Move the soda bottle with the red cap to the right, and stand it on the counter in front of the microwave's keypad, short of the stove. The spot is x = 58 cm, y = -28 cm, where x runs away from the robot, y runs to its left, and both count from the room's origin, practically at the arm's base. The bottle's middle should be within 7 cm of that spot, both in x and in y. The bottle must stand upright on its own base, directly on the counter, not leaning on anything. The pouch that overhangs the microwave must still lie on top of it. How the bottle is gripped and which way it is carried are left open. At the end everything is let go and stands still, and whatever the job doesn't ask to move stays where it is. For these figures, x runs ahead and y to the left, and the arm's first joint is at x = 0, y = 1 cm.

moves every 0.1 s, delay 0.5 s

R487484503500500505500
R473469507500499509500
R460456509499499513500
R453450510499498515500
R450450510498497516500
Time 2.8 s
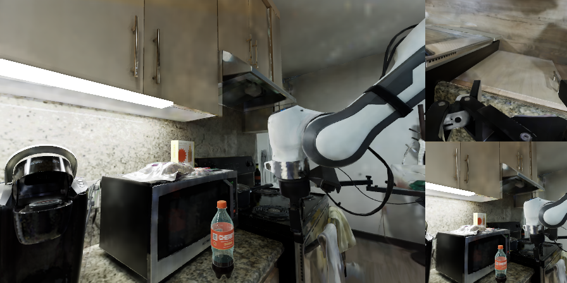C496 R562557378518597519452525416088e637445299

R448454511498497516500
R449463511498497515500
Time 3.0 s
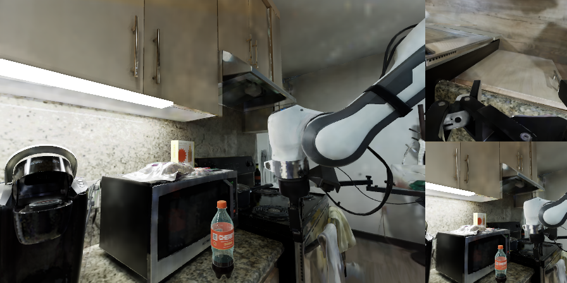C496 R560555379515597519451525417088e637445299

R450471512498497513500
R455480511498497511500
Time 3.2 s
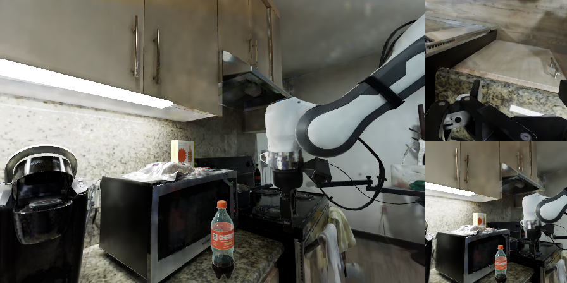C496 R553548381508598520449521417088e637445299

R454487512498497510500
R453490513498497510500
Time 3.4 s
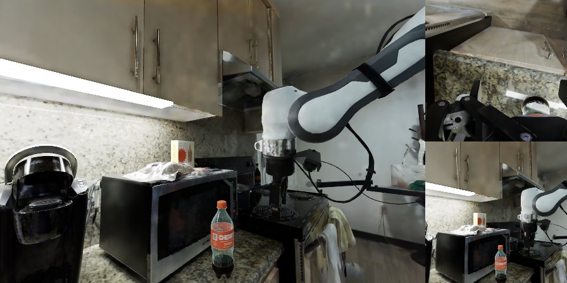C496 R545541383500598520448517416088e637445300

R455493513498498510500
R465495510498498507500
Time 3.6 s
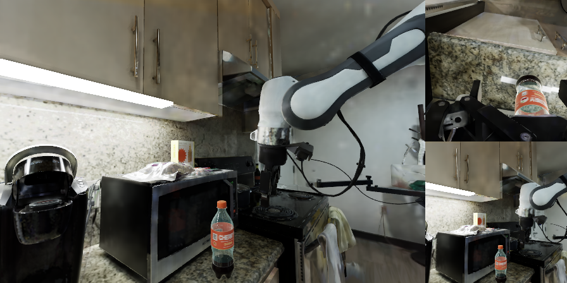C496 R538535384492598520448513416088e636445300

R470498509498498506500
R473499508498498506500
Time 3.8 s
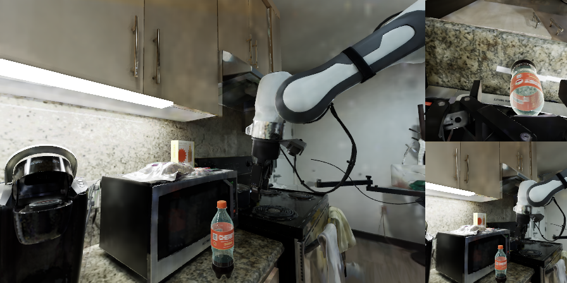C496 R532532385487597520448510415088e634445302

R475500507498498506500
R478501506499498505500
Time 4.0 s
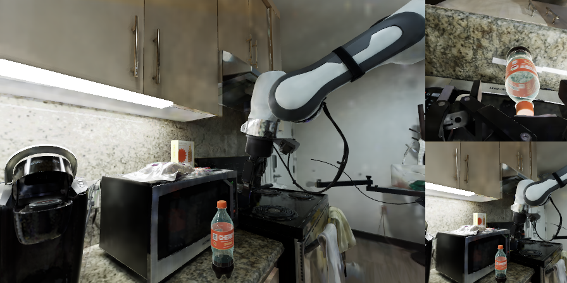C496 R526531387482596519448507415088e631445304

R481501505499498504500
R483501504499498503500
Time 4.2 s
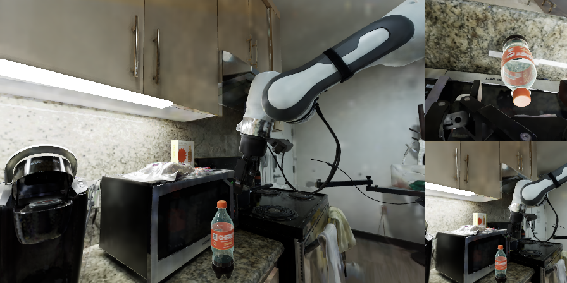C496 R522530388479596519448506415088e629445306

R485500504499498503500
R486500504499498503500
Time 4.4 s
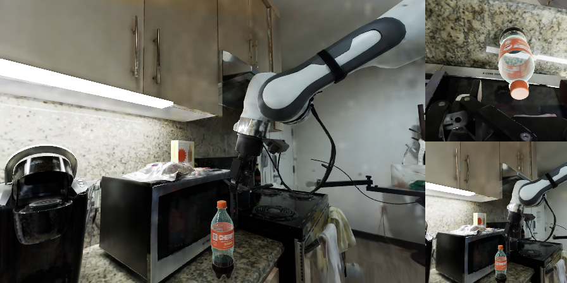C496 R518530389477595518448504415088e627445307

R486500504499498503500
R488501504499498503500
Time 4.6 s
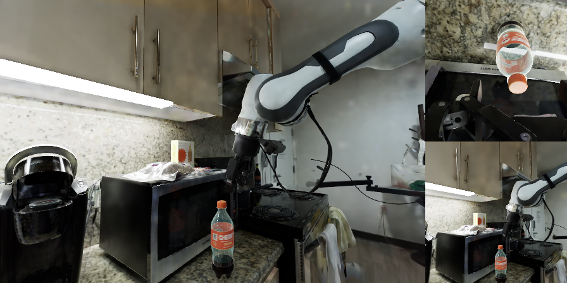C496 R516530389475595518448503415088e626445308

R490501503499498502500
R493501502
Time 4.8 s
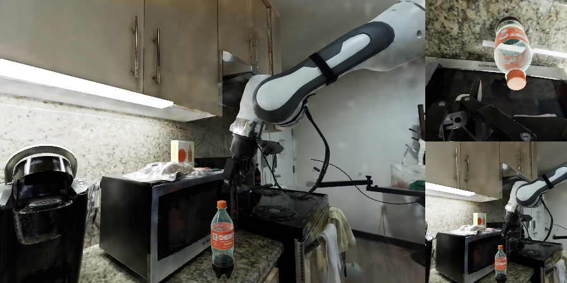C496 R514530390474595518448502415088e625446308

R495501501
R496501501
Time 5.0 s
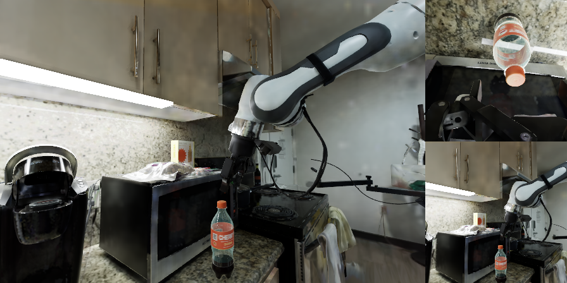C496 R513530390473594518448502415088e624446309

R496501501
R497501501
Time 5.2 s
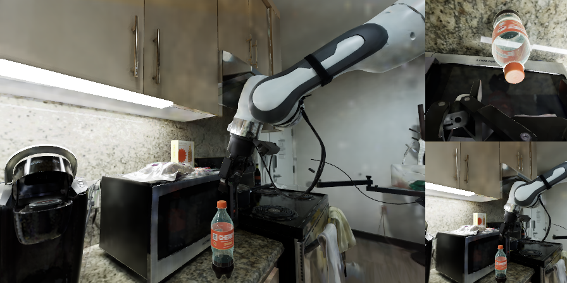C496 R512530391472594518448501414088e624446309

R498501501
hold
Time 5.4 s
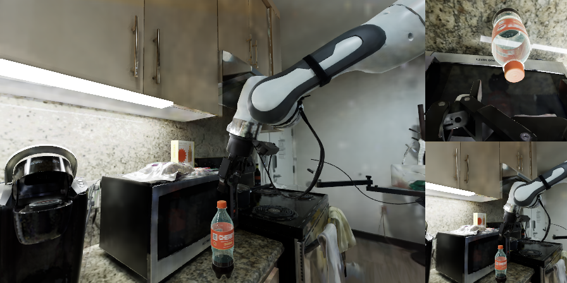C496 R511530391472594518448501414088e623446309

hold
hold
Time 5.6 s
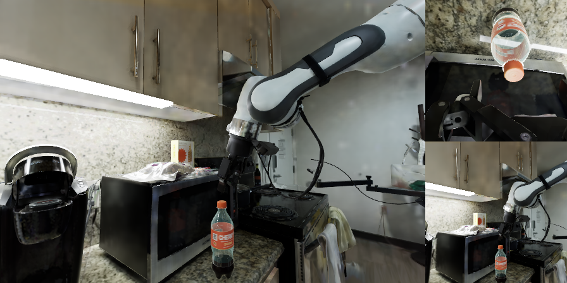C496 R511530391471594518449501414088e623446310

hold
hold
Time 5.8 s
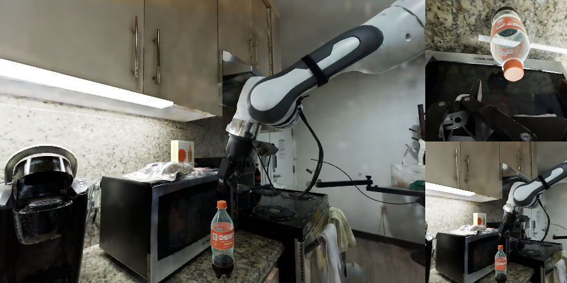C496 R511530391471594517449500414088e623446310

R496514502
R492527505
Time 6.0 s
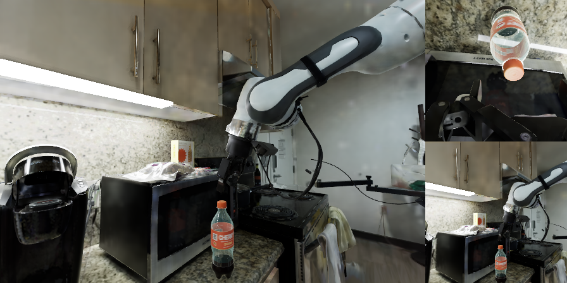C496 R510530391471594517450500414088e623446310

R490537506
R491540506
R492536505
R496524502
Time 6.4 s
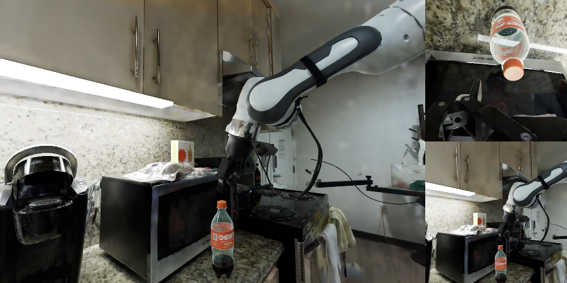C496 R510531391471594517450500414088e622446311

R499513500500500500460
R501504498500500501460
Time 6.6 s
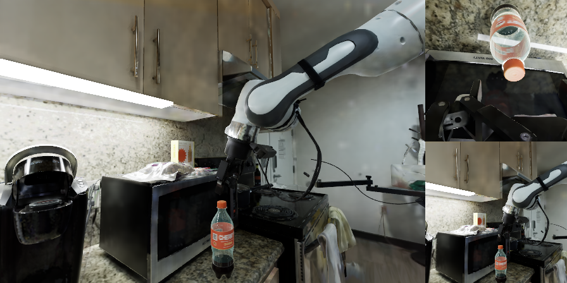C496 R508536393471594517450500414088e619447312

R502500497500500501460
R503499497500500500460
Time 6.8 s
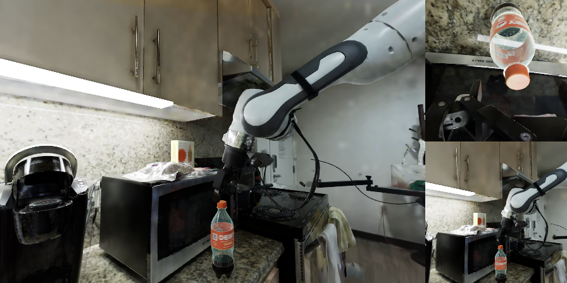C496 R507541393471594517449500414088e617448314

R503500497500500500460
R503500497500500500460
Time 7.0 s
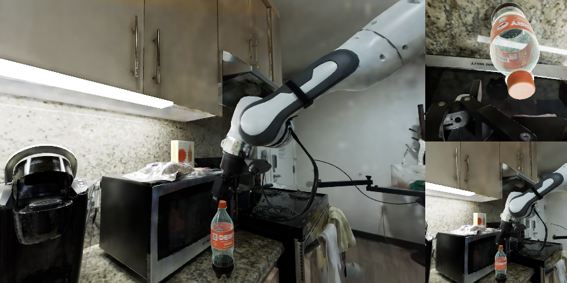C496 R506544394471594517449500414086e615448315

R503500497500500500460
R503500497500500500463
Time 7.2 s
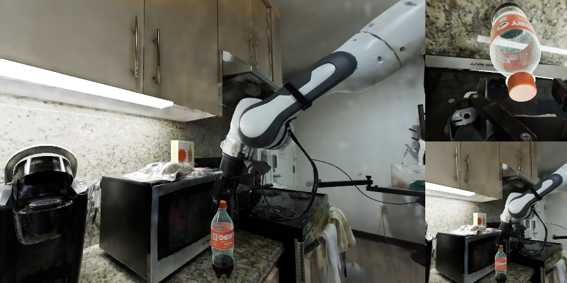C496 R505544394471594517449500414061e615449315

R503500497500500500470
R503500497500500500470
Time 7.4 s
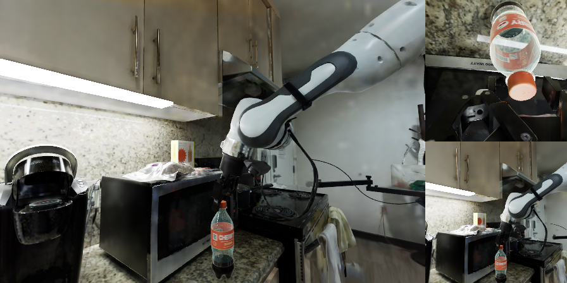C496 R505544394471594517449500414046e615449315

R503500497500500500470
R502500498
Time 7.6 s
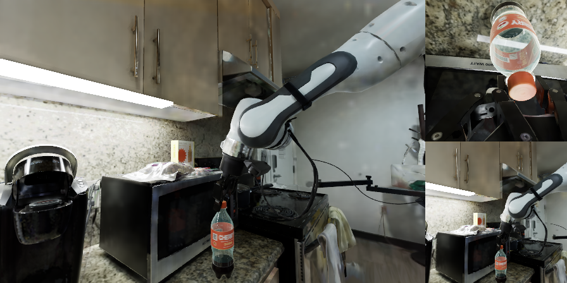C496 R506544394471594517449500414030e615449315

hold
hold
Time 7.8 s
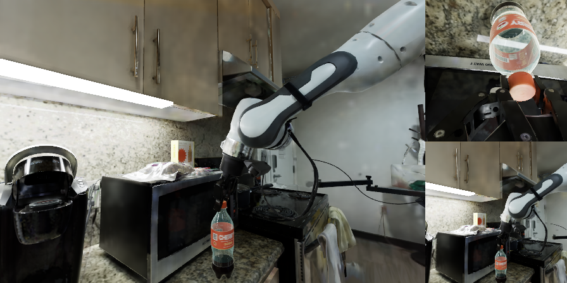C496 R506544394470594517449500414030e615449315

hold
R499486500
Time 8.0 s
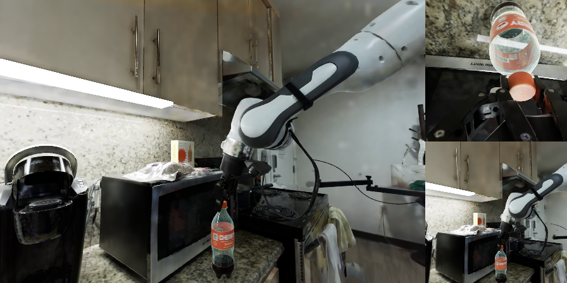C496 R506544394470594517449500414030e615448315

R499472500
R499472501
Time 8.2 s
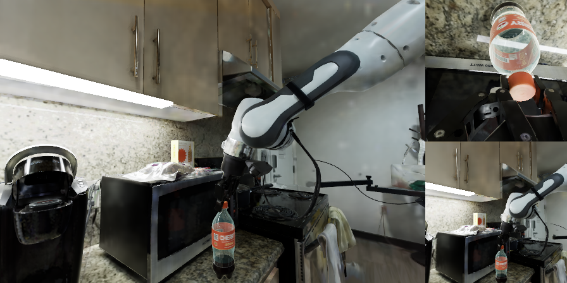C496 R506544393470594517449500414030e616448314

R500476501
R499484502
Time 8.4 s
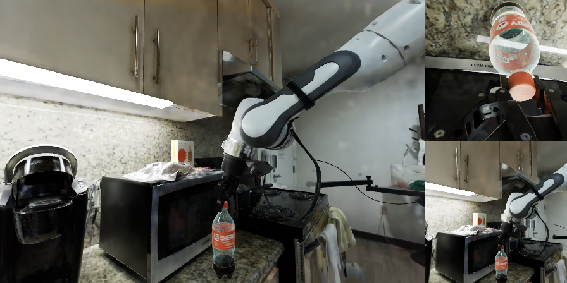C496 R506544393470594517449500414030e616448314

R499491503
R498495504
R498495504
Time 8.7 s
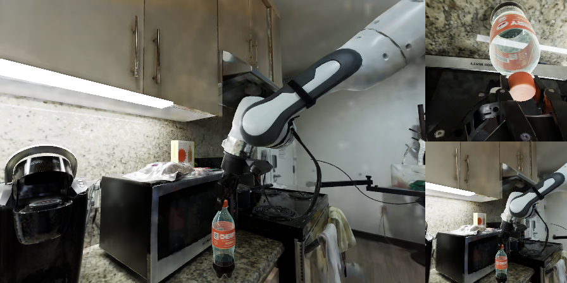C496 R506541393470594517450500414030e617448314

R498495504
R498496504
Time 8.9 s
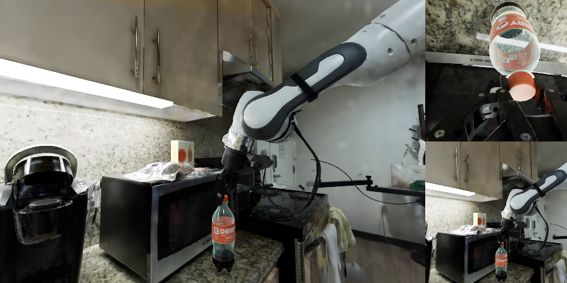C496 R507538393469594517450500414030e618447313

R498499504
R499501504
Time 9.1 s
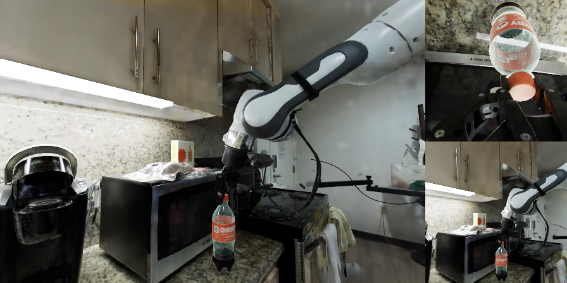C496 R507538392469594517450499414030e618447313

R499503504
R500503503
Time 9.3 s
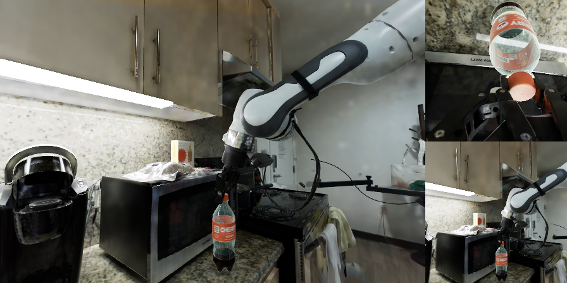C496 R507537392470594517450499413030e618447313

R500502503
hold
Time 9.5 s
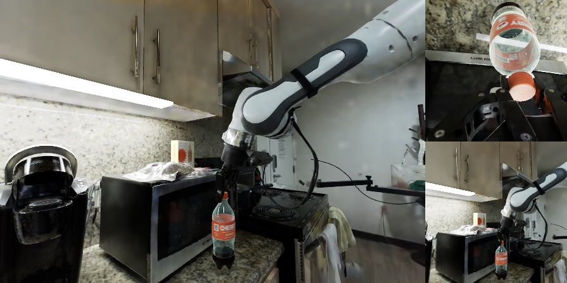C496 R506536393470594517450499413030e618447313

hold
hold
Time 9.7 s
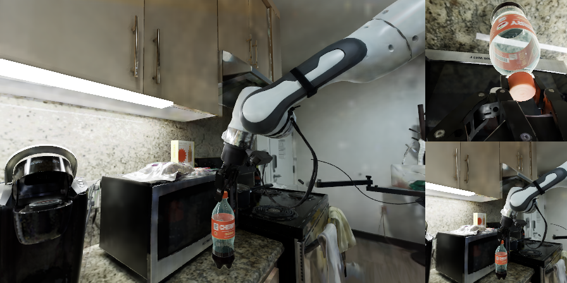C496 R506536393470594517450499413030e618447313

hold
R510500510
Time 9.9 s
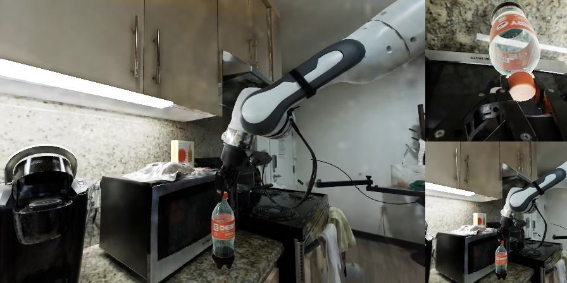C496 R506537393470594517450500414030e618448313

R520500521
R526500528
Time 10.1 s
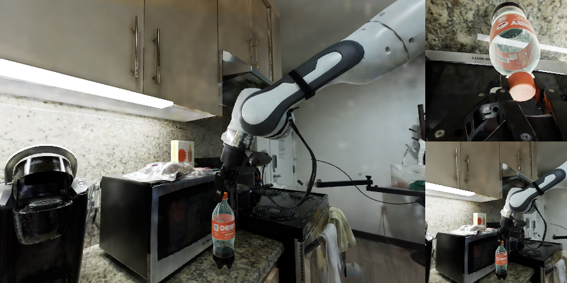C496 R506537394471594517450500414030e617448313

R532500532
R533500532
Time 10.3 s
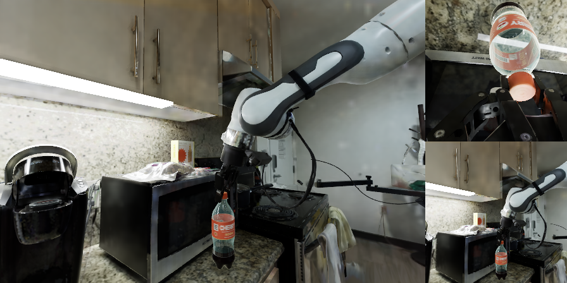C496 R506537394471594517449500414030e617448313

R530500527498497501490
R529500526498497501490
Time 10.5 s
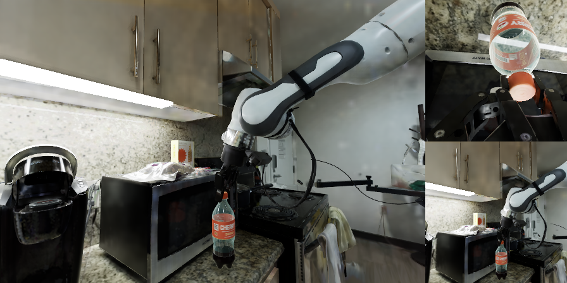C496 R508537396471594518448500414030e618448314

R529499527498497502490
R526499525498497502490
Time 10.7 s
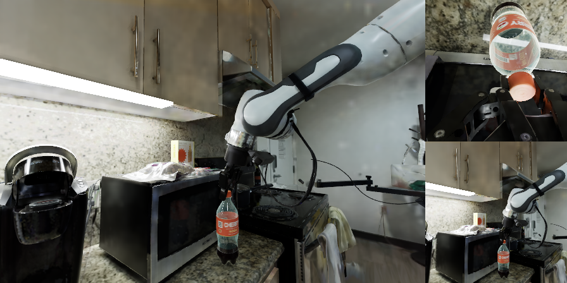C496 R512537402472594519447501415030e618448314

R527499527498497502490
R527499529498497502490
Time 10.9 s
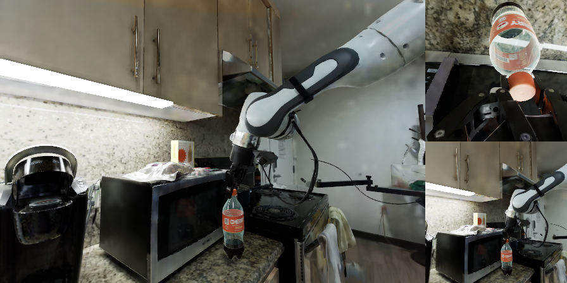C496 R518537407473594519447502415030e619448315

R525500528498497502490
R525500530498497502490
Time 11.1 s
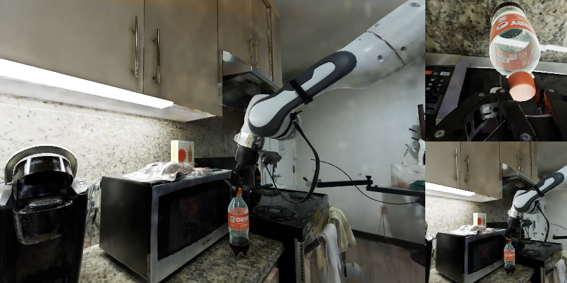C496 R523537412473594519447502415030e619448316

R524501530498497502490
R522501528499497502490
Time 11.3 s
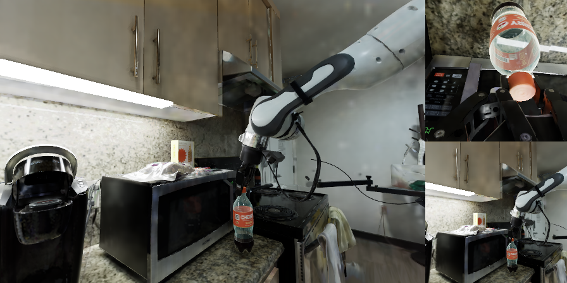C496 R527537416473594519447502415030e620448317

R514501520499497503490
R510505516499497503490
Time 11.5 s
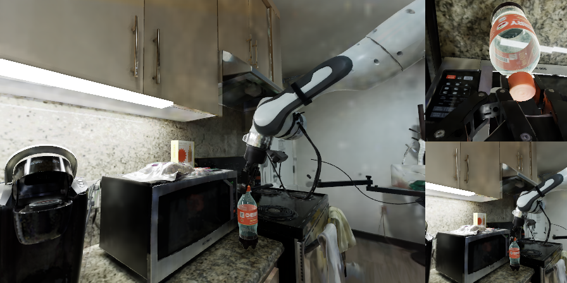C496 R532537421473594519447502415030e620448318

R507507512499497503490
R506509511499497502490
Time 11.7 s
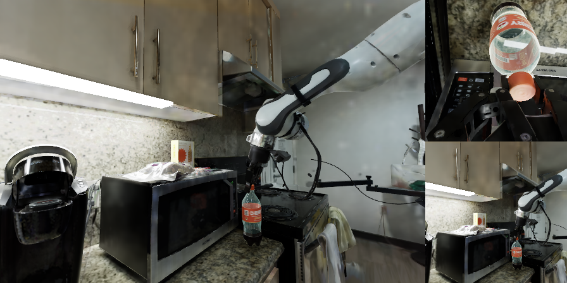C496 R537537426473595518447502415030e620448319

R505509510499497502490
R504507509499497503490
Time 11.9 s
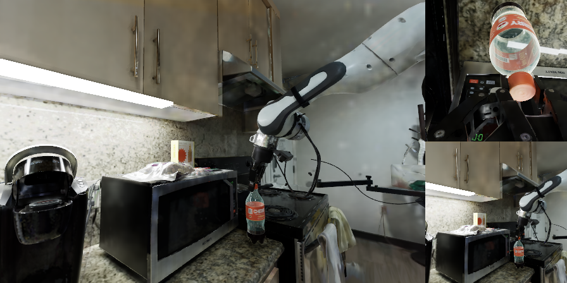C496 R541537430473595519447502415030e620448320

R501507506499497503490
R499507504499497503490
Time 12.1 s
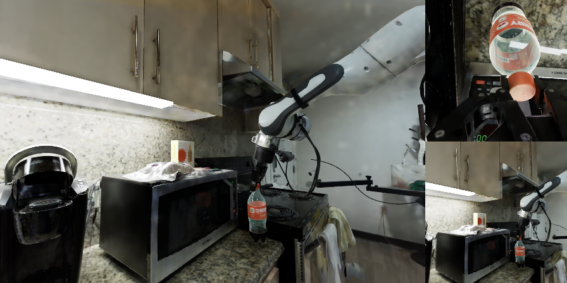C496 R542538432473595518447502415030e620449321

R498508503500498503490
R497509502500498503490
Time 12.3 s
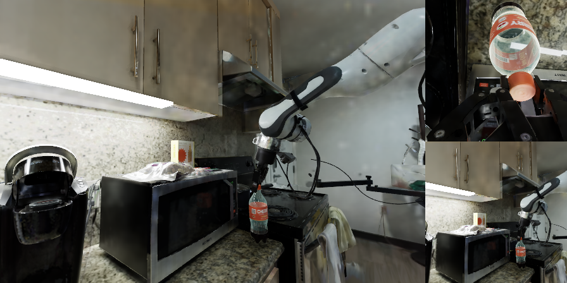C496 R544539434474595518448502415030e619449322

R497508503500498503490
R497506503501498503490
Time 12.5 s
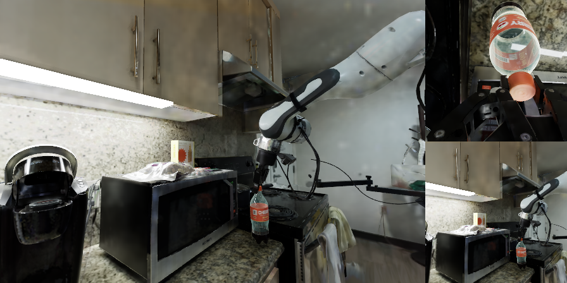C496 R545541435473595517448501415030e619450323

R497503503501498504490
R497501503501498504490
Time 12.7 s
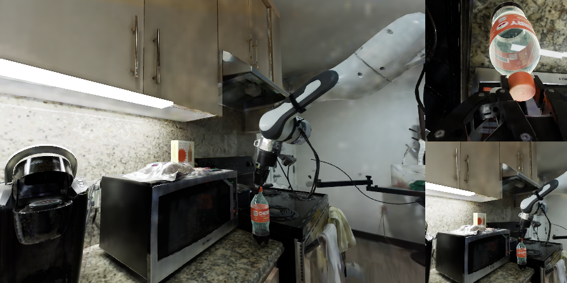C496 R545542435473595517448501415030e619450324

R497500502501498504490
R497500502501498503490
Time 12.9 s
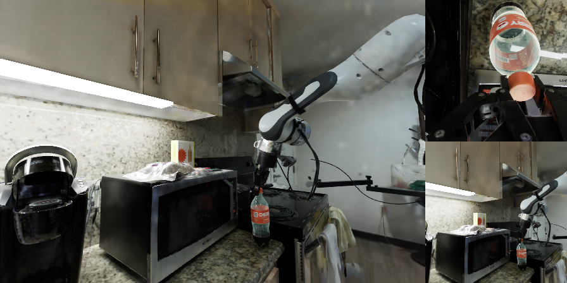C496 R545543435474595516448500415030e618450324

R497500502501498503490
R498500502501499503490
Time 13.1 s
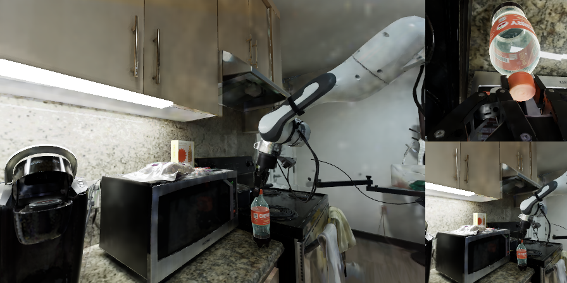C496 R545544435474595516448500414030e618450324

hold
hold
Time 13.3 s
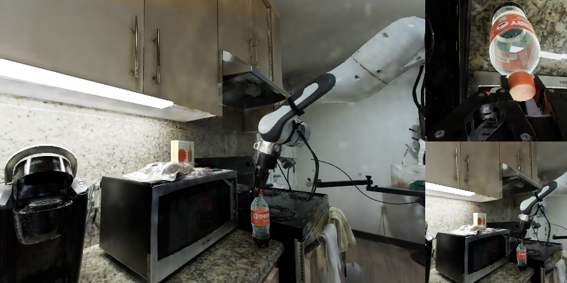C496 R545544435474595516448500414030e618450324

R500501498
R500501497
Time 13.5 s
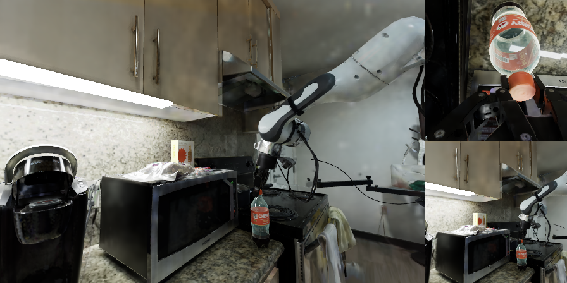C496 R545544435472595516449500414030e618450324

R500501497
R500500497
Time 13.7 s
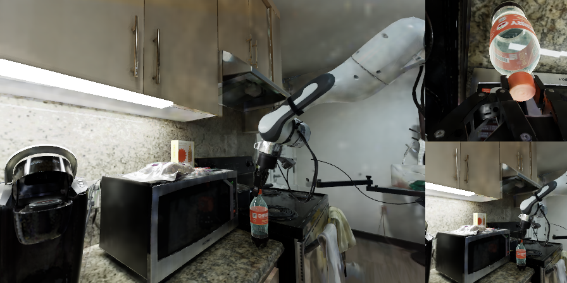C496 R545543436471594516449499414030e618450325

R499500498
R500499498
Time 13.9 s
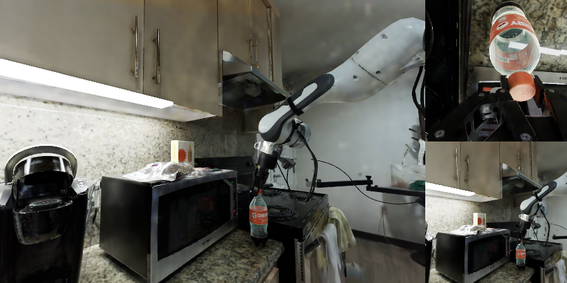C496 R545544436470594517449499414030e618450325

R500499498
hold
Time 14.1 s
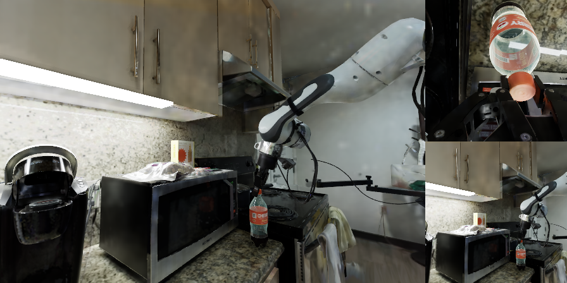C496 R545544436470594517449499414030e618450325

R501499499500500500523
R501499499500500500523
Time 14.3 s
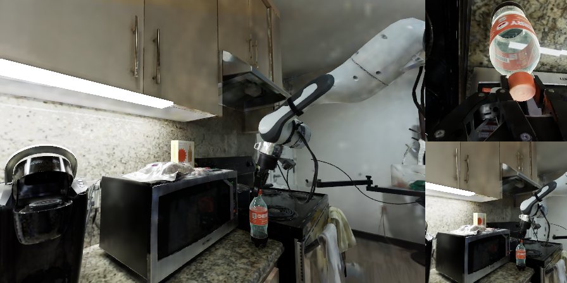C496 R544544436470594517450499414030e618450325

R501499499500500500523
R501499498500500500516
R501500498500500500507
R501501498
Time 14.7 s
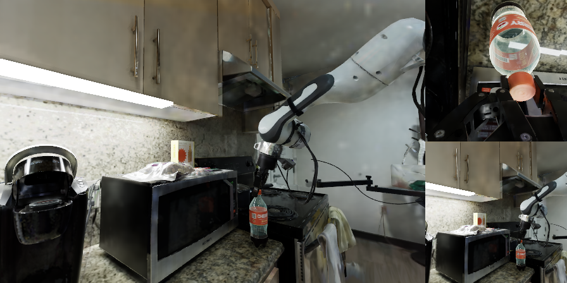C496 R544544436470594517450499414030e618450325

hold
hold
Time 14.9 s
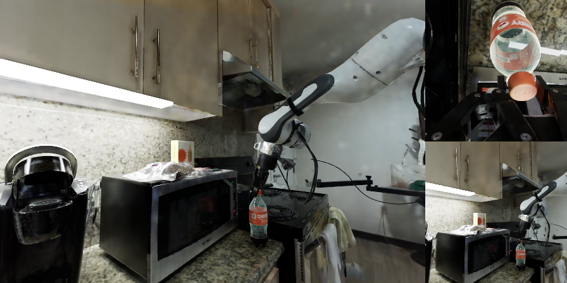C496 R544544436470594517449499414046e618450325

hold
hold
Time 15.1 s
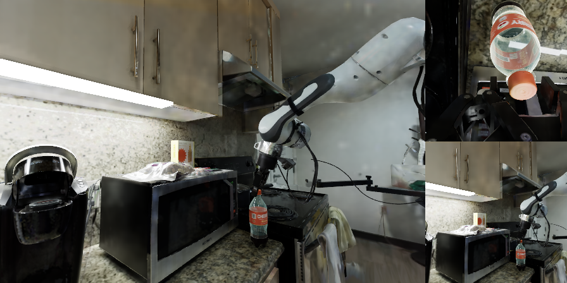C496 R544544436470594517450499414053e618450324

hold
hold
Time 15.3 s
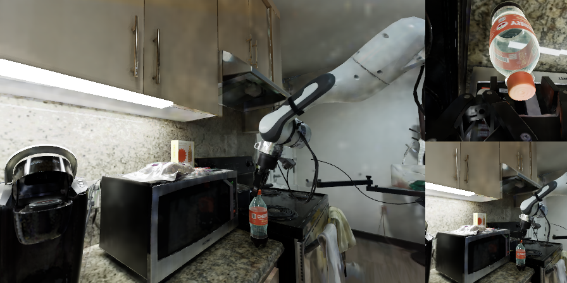C496 R545544435470594517450499414053e618450324

R506479497500500500535
R513458493500500500535
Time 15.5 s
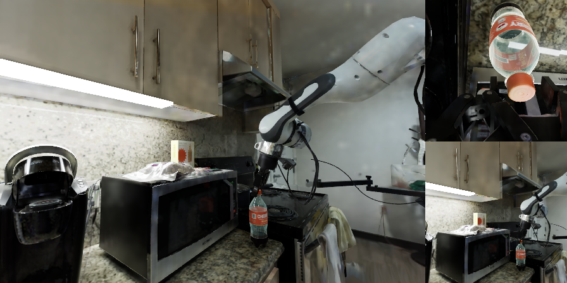C496 R545544435470594517449499414053e618450324

R524443486500500499533
R534435480499500498523
R530452483499500498514
R521473488499501497505
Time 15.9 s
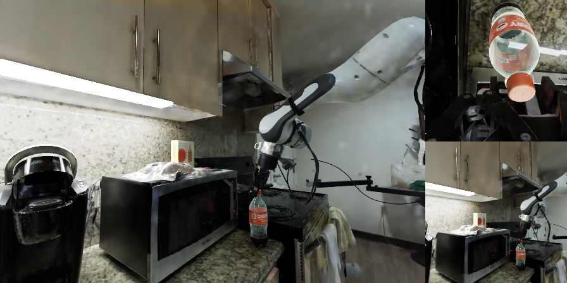C496 R545543435470594517449499414055e619450324

R513493493499501497500
R508505497498502496500
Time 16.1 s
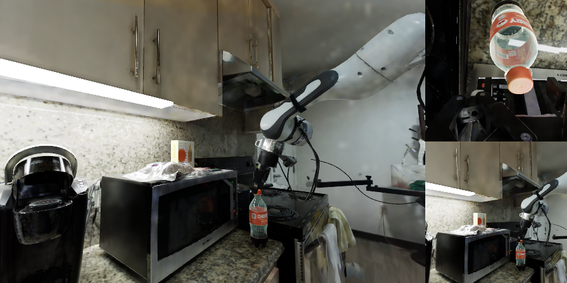C496 R546537435469593518450499413073e621449321

R506507499498502496500
R505505501499502496500
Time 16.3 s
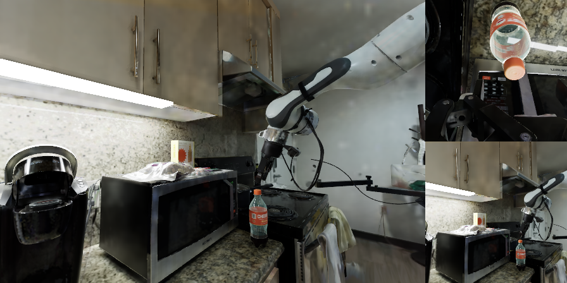C496 R550526432468593518451499413088e626447317

R504502502499501497500
R502501502
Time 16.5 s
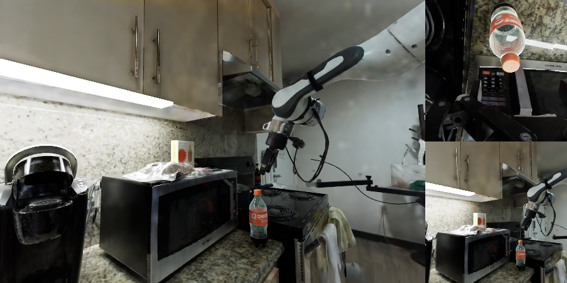C496 R552523431467593518451499413088e628446315

R501500503
R500499503
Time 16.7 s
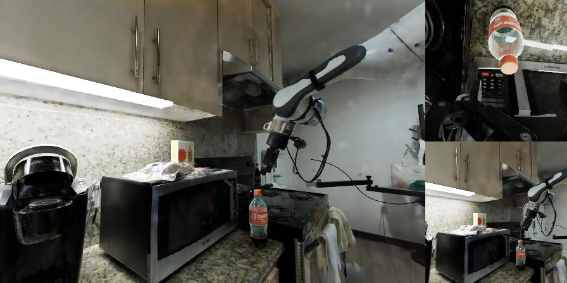C496 R552524430468593517450499413088e629446314

R499499503
R498499503
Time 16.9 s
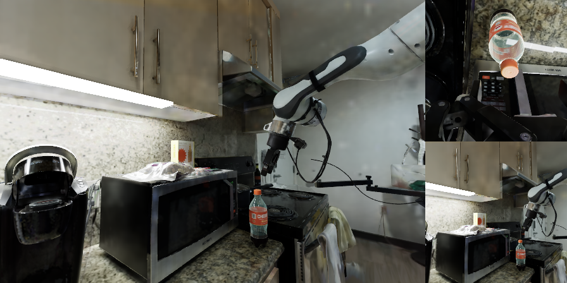C496 R553525430469594517450499413088e629446314

R498499503
R499499502
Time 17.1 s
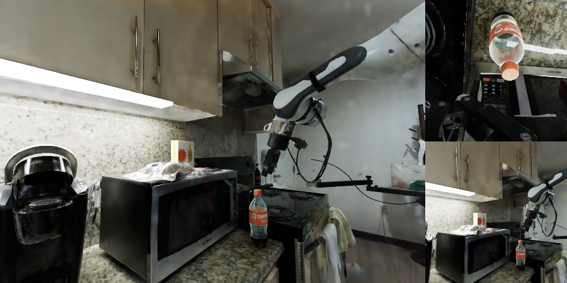C496 R554525430470594517450499414088e629446314

hold
hold
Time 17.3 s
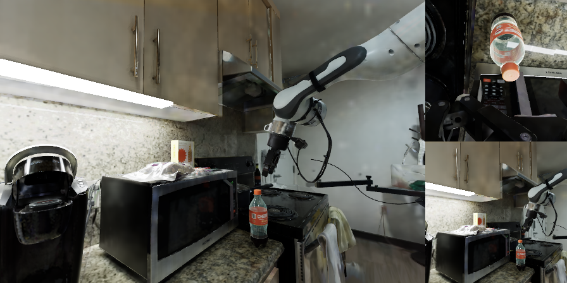C496 R554525430470594517450499414088e629446314

hold
hold
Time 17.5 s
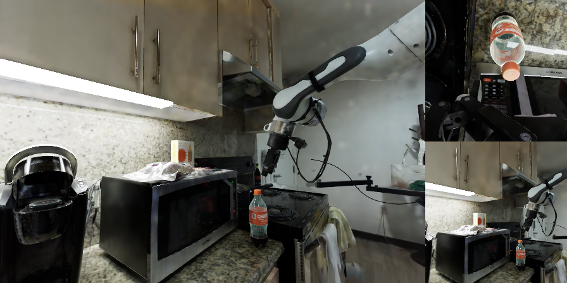C496 R554525430470594517450499414088e628446315

hold
hold
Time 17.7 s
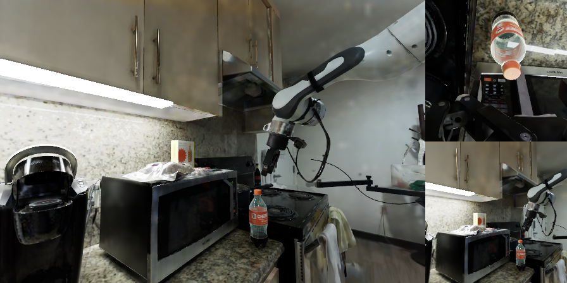C496 R553525430470594517450499414088e628446315

hold
hold
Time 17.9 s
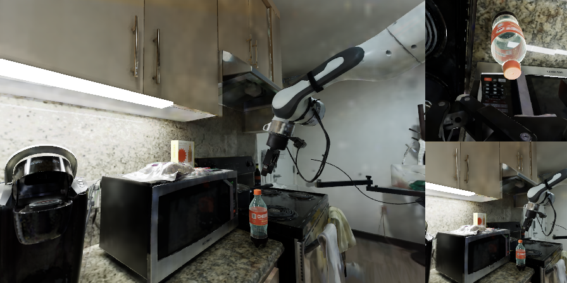C496 R553525431470594517450499414088e628446315

hold
hold
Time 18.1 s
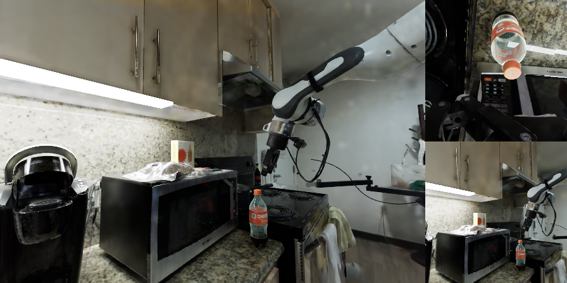C496 R553525431470594517450499414088e628446315

hold
hold
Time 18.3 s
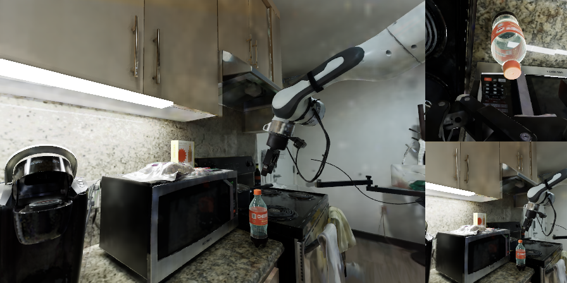C496 R553525431470594517450499414088e628446315

hold
hold
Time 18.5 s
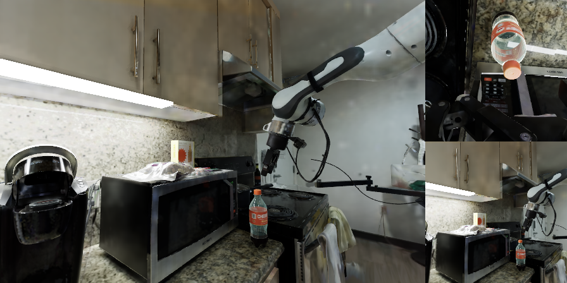C496 R553525431470594517450499414088e628446315

done
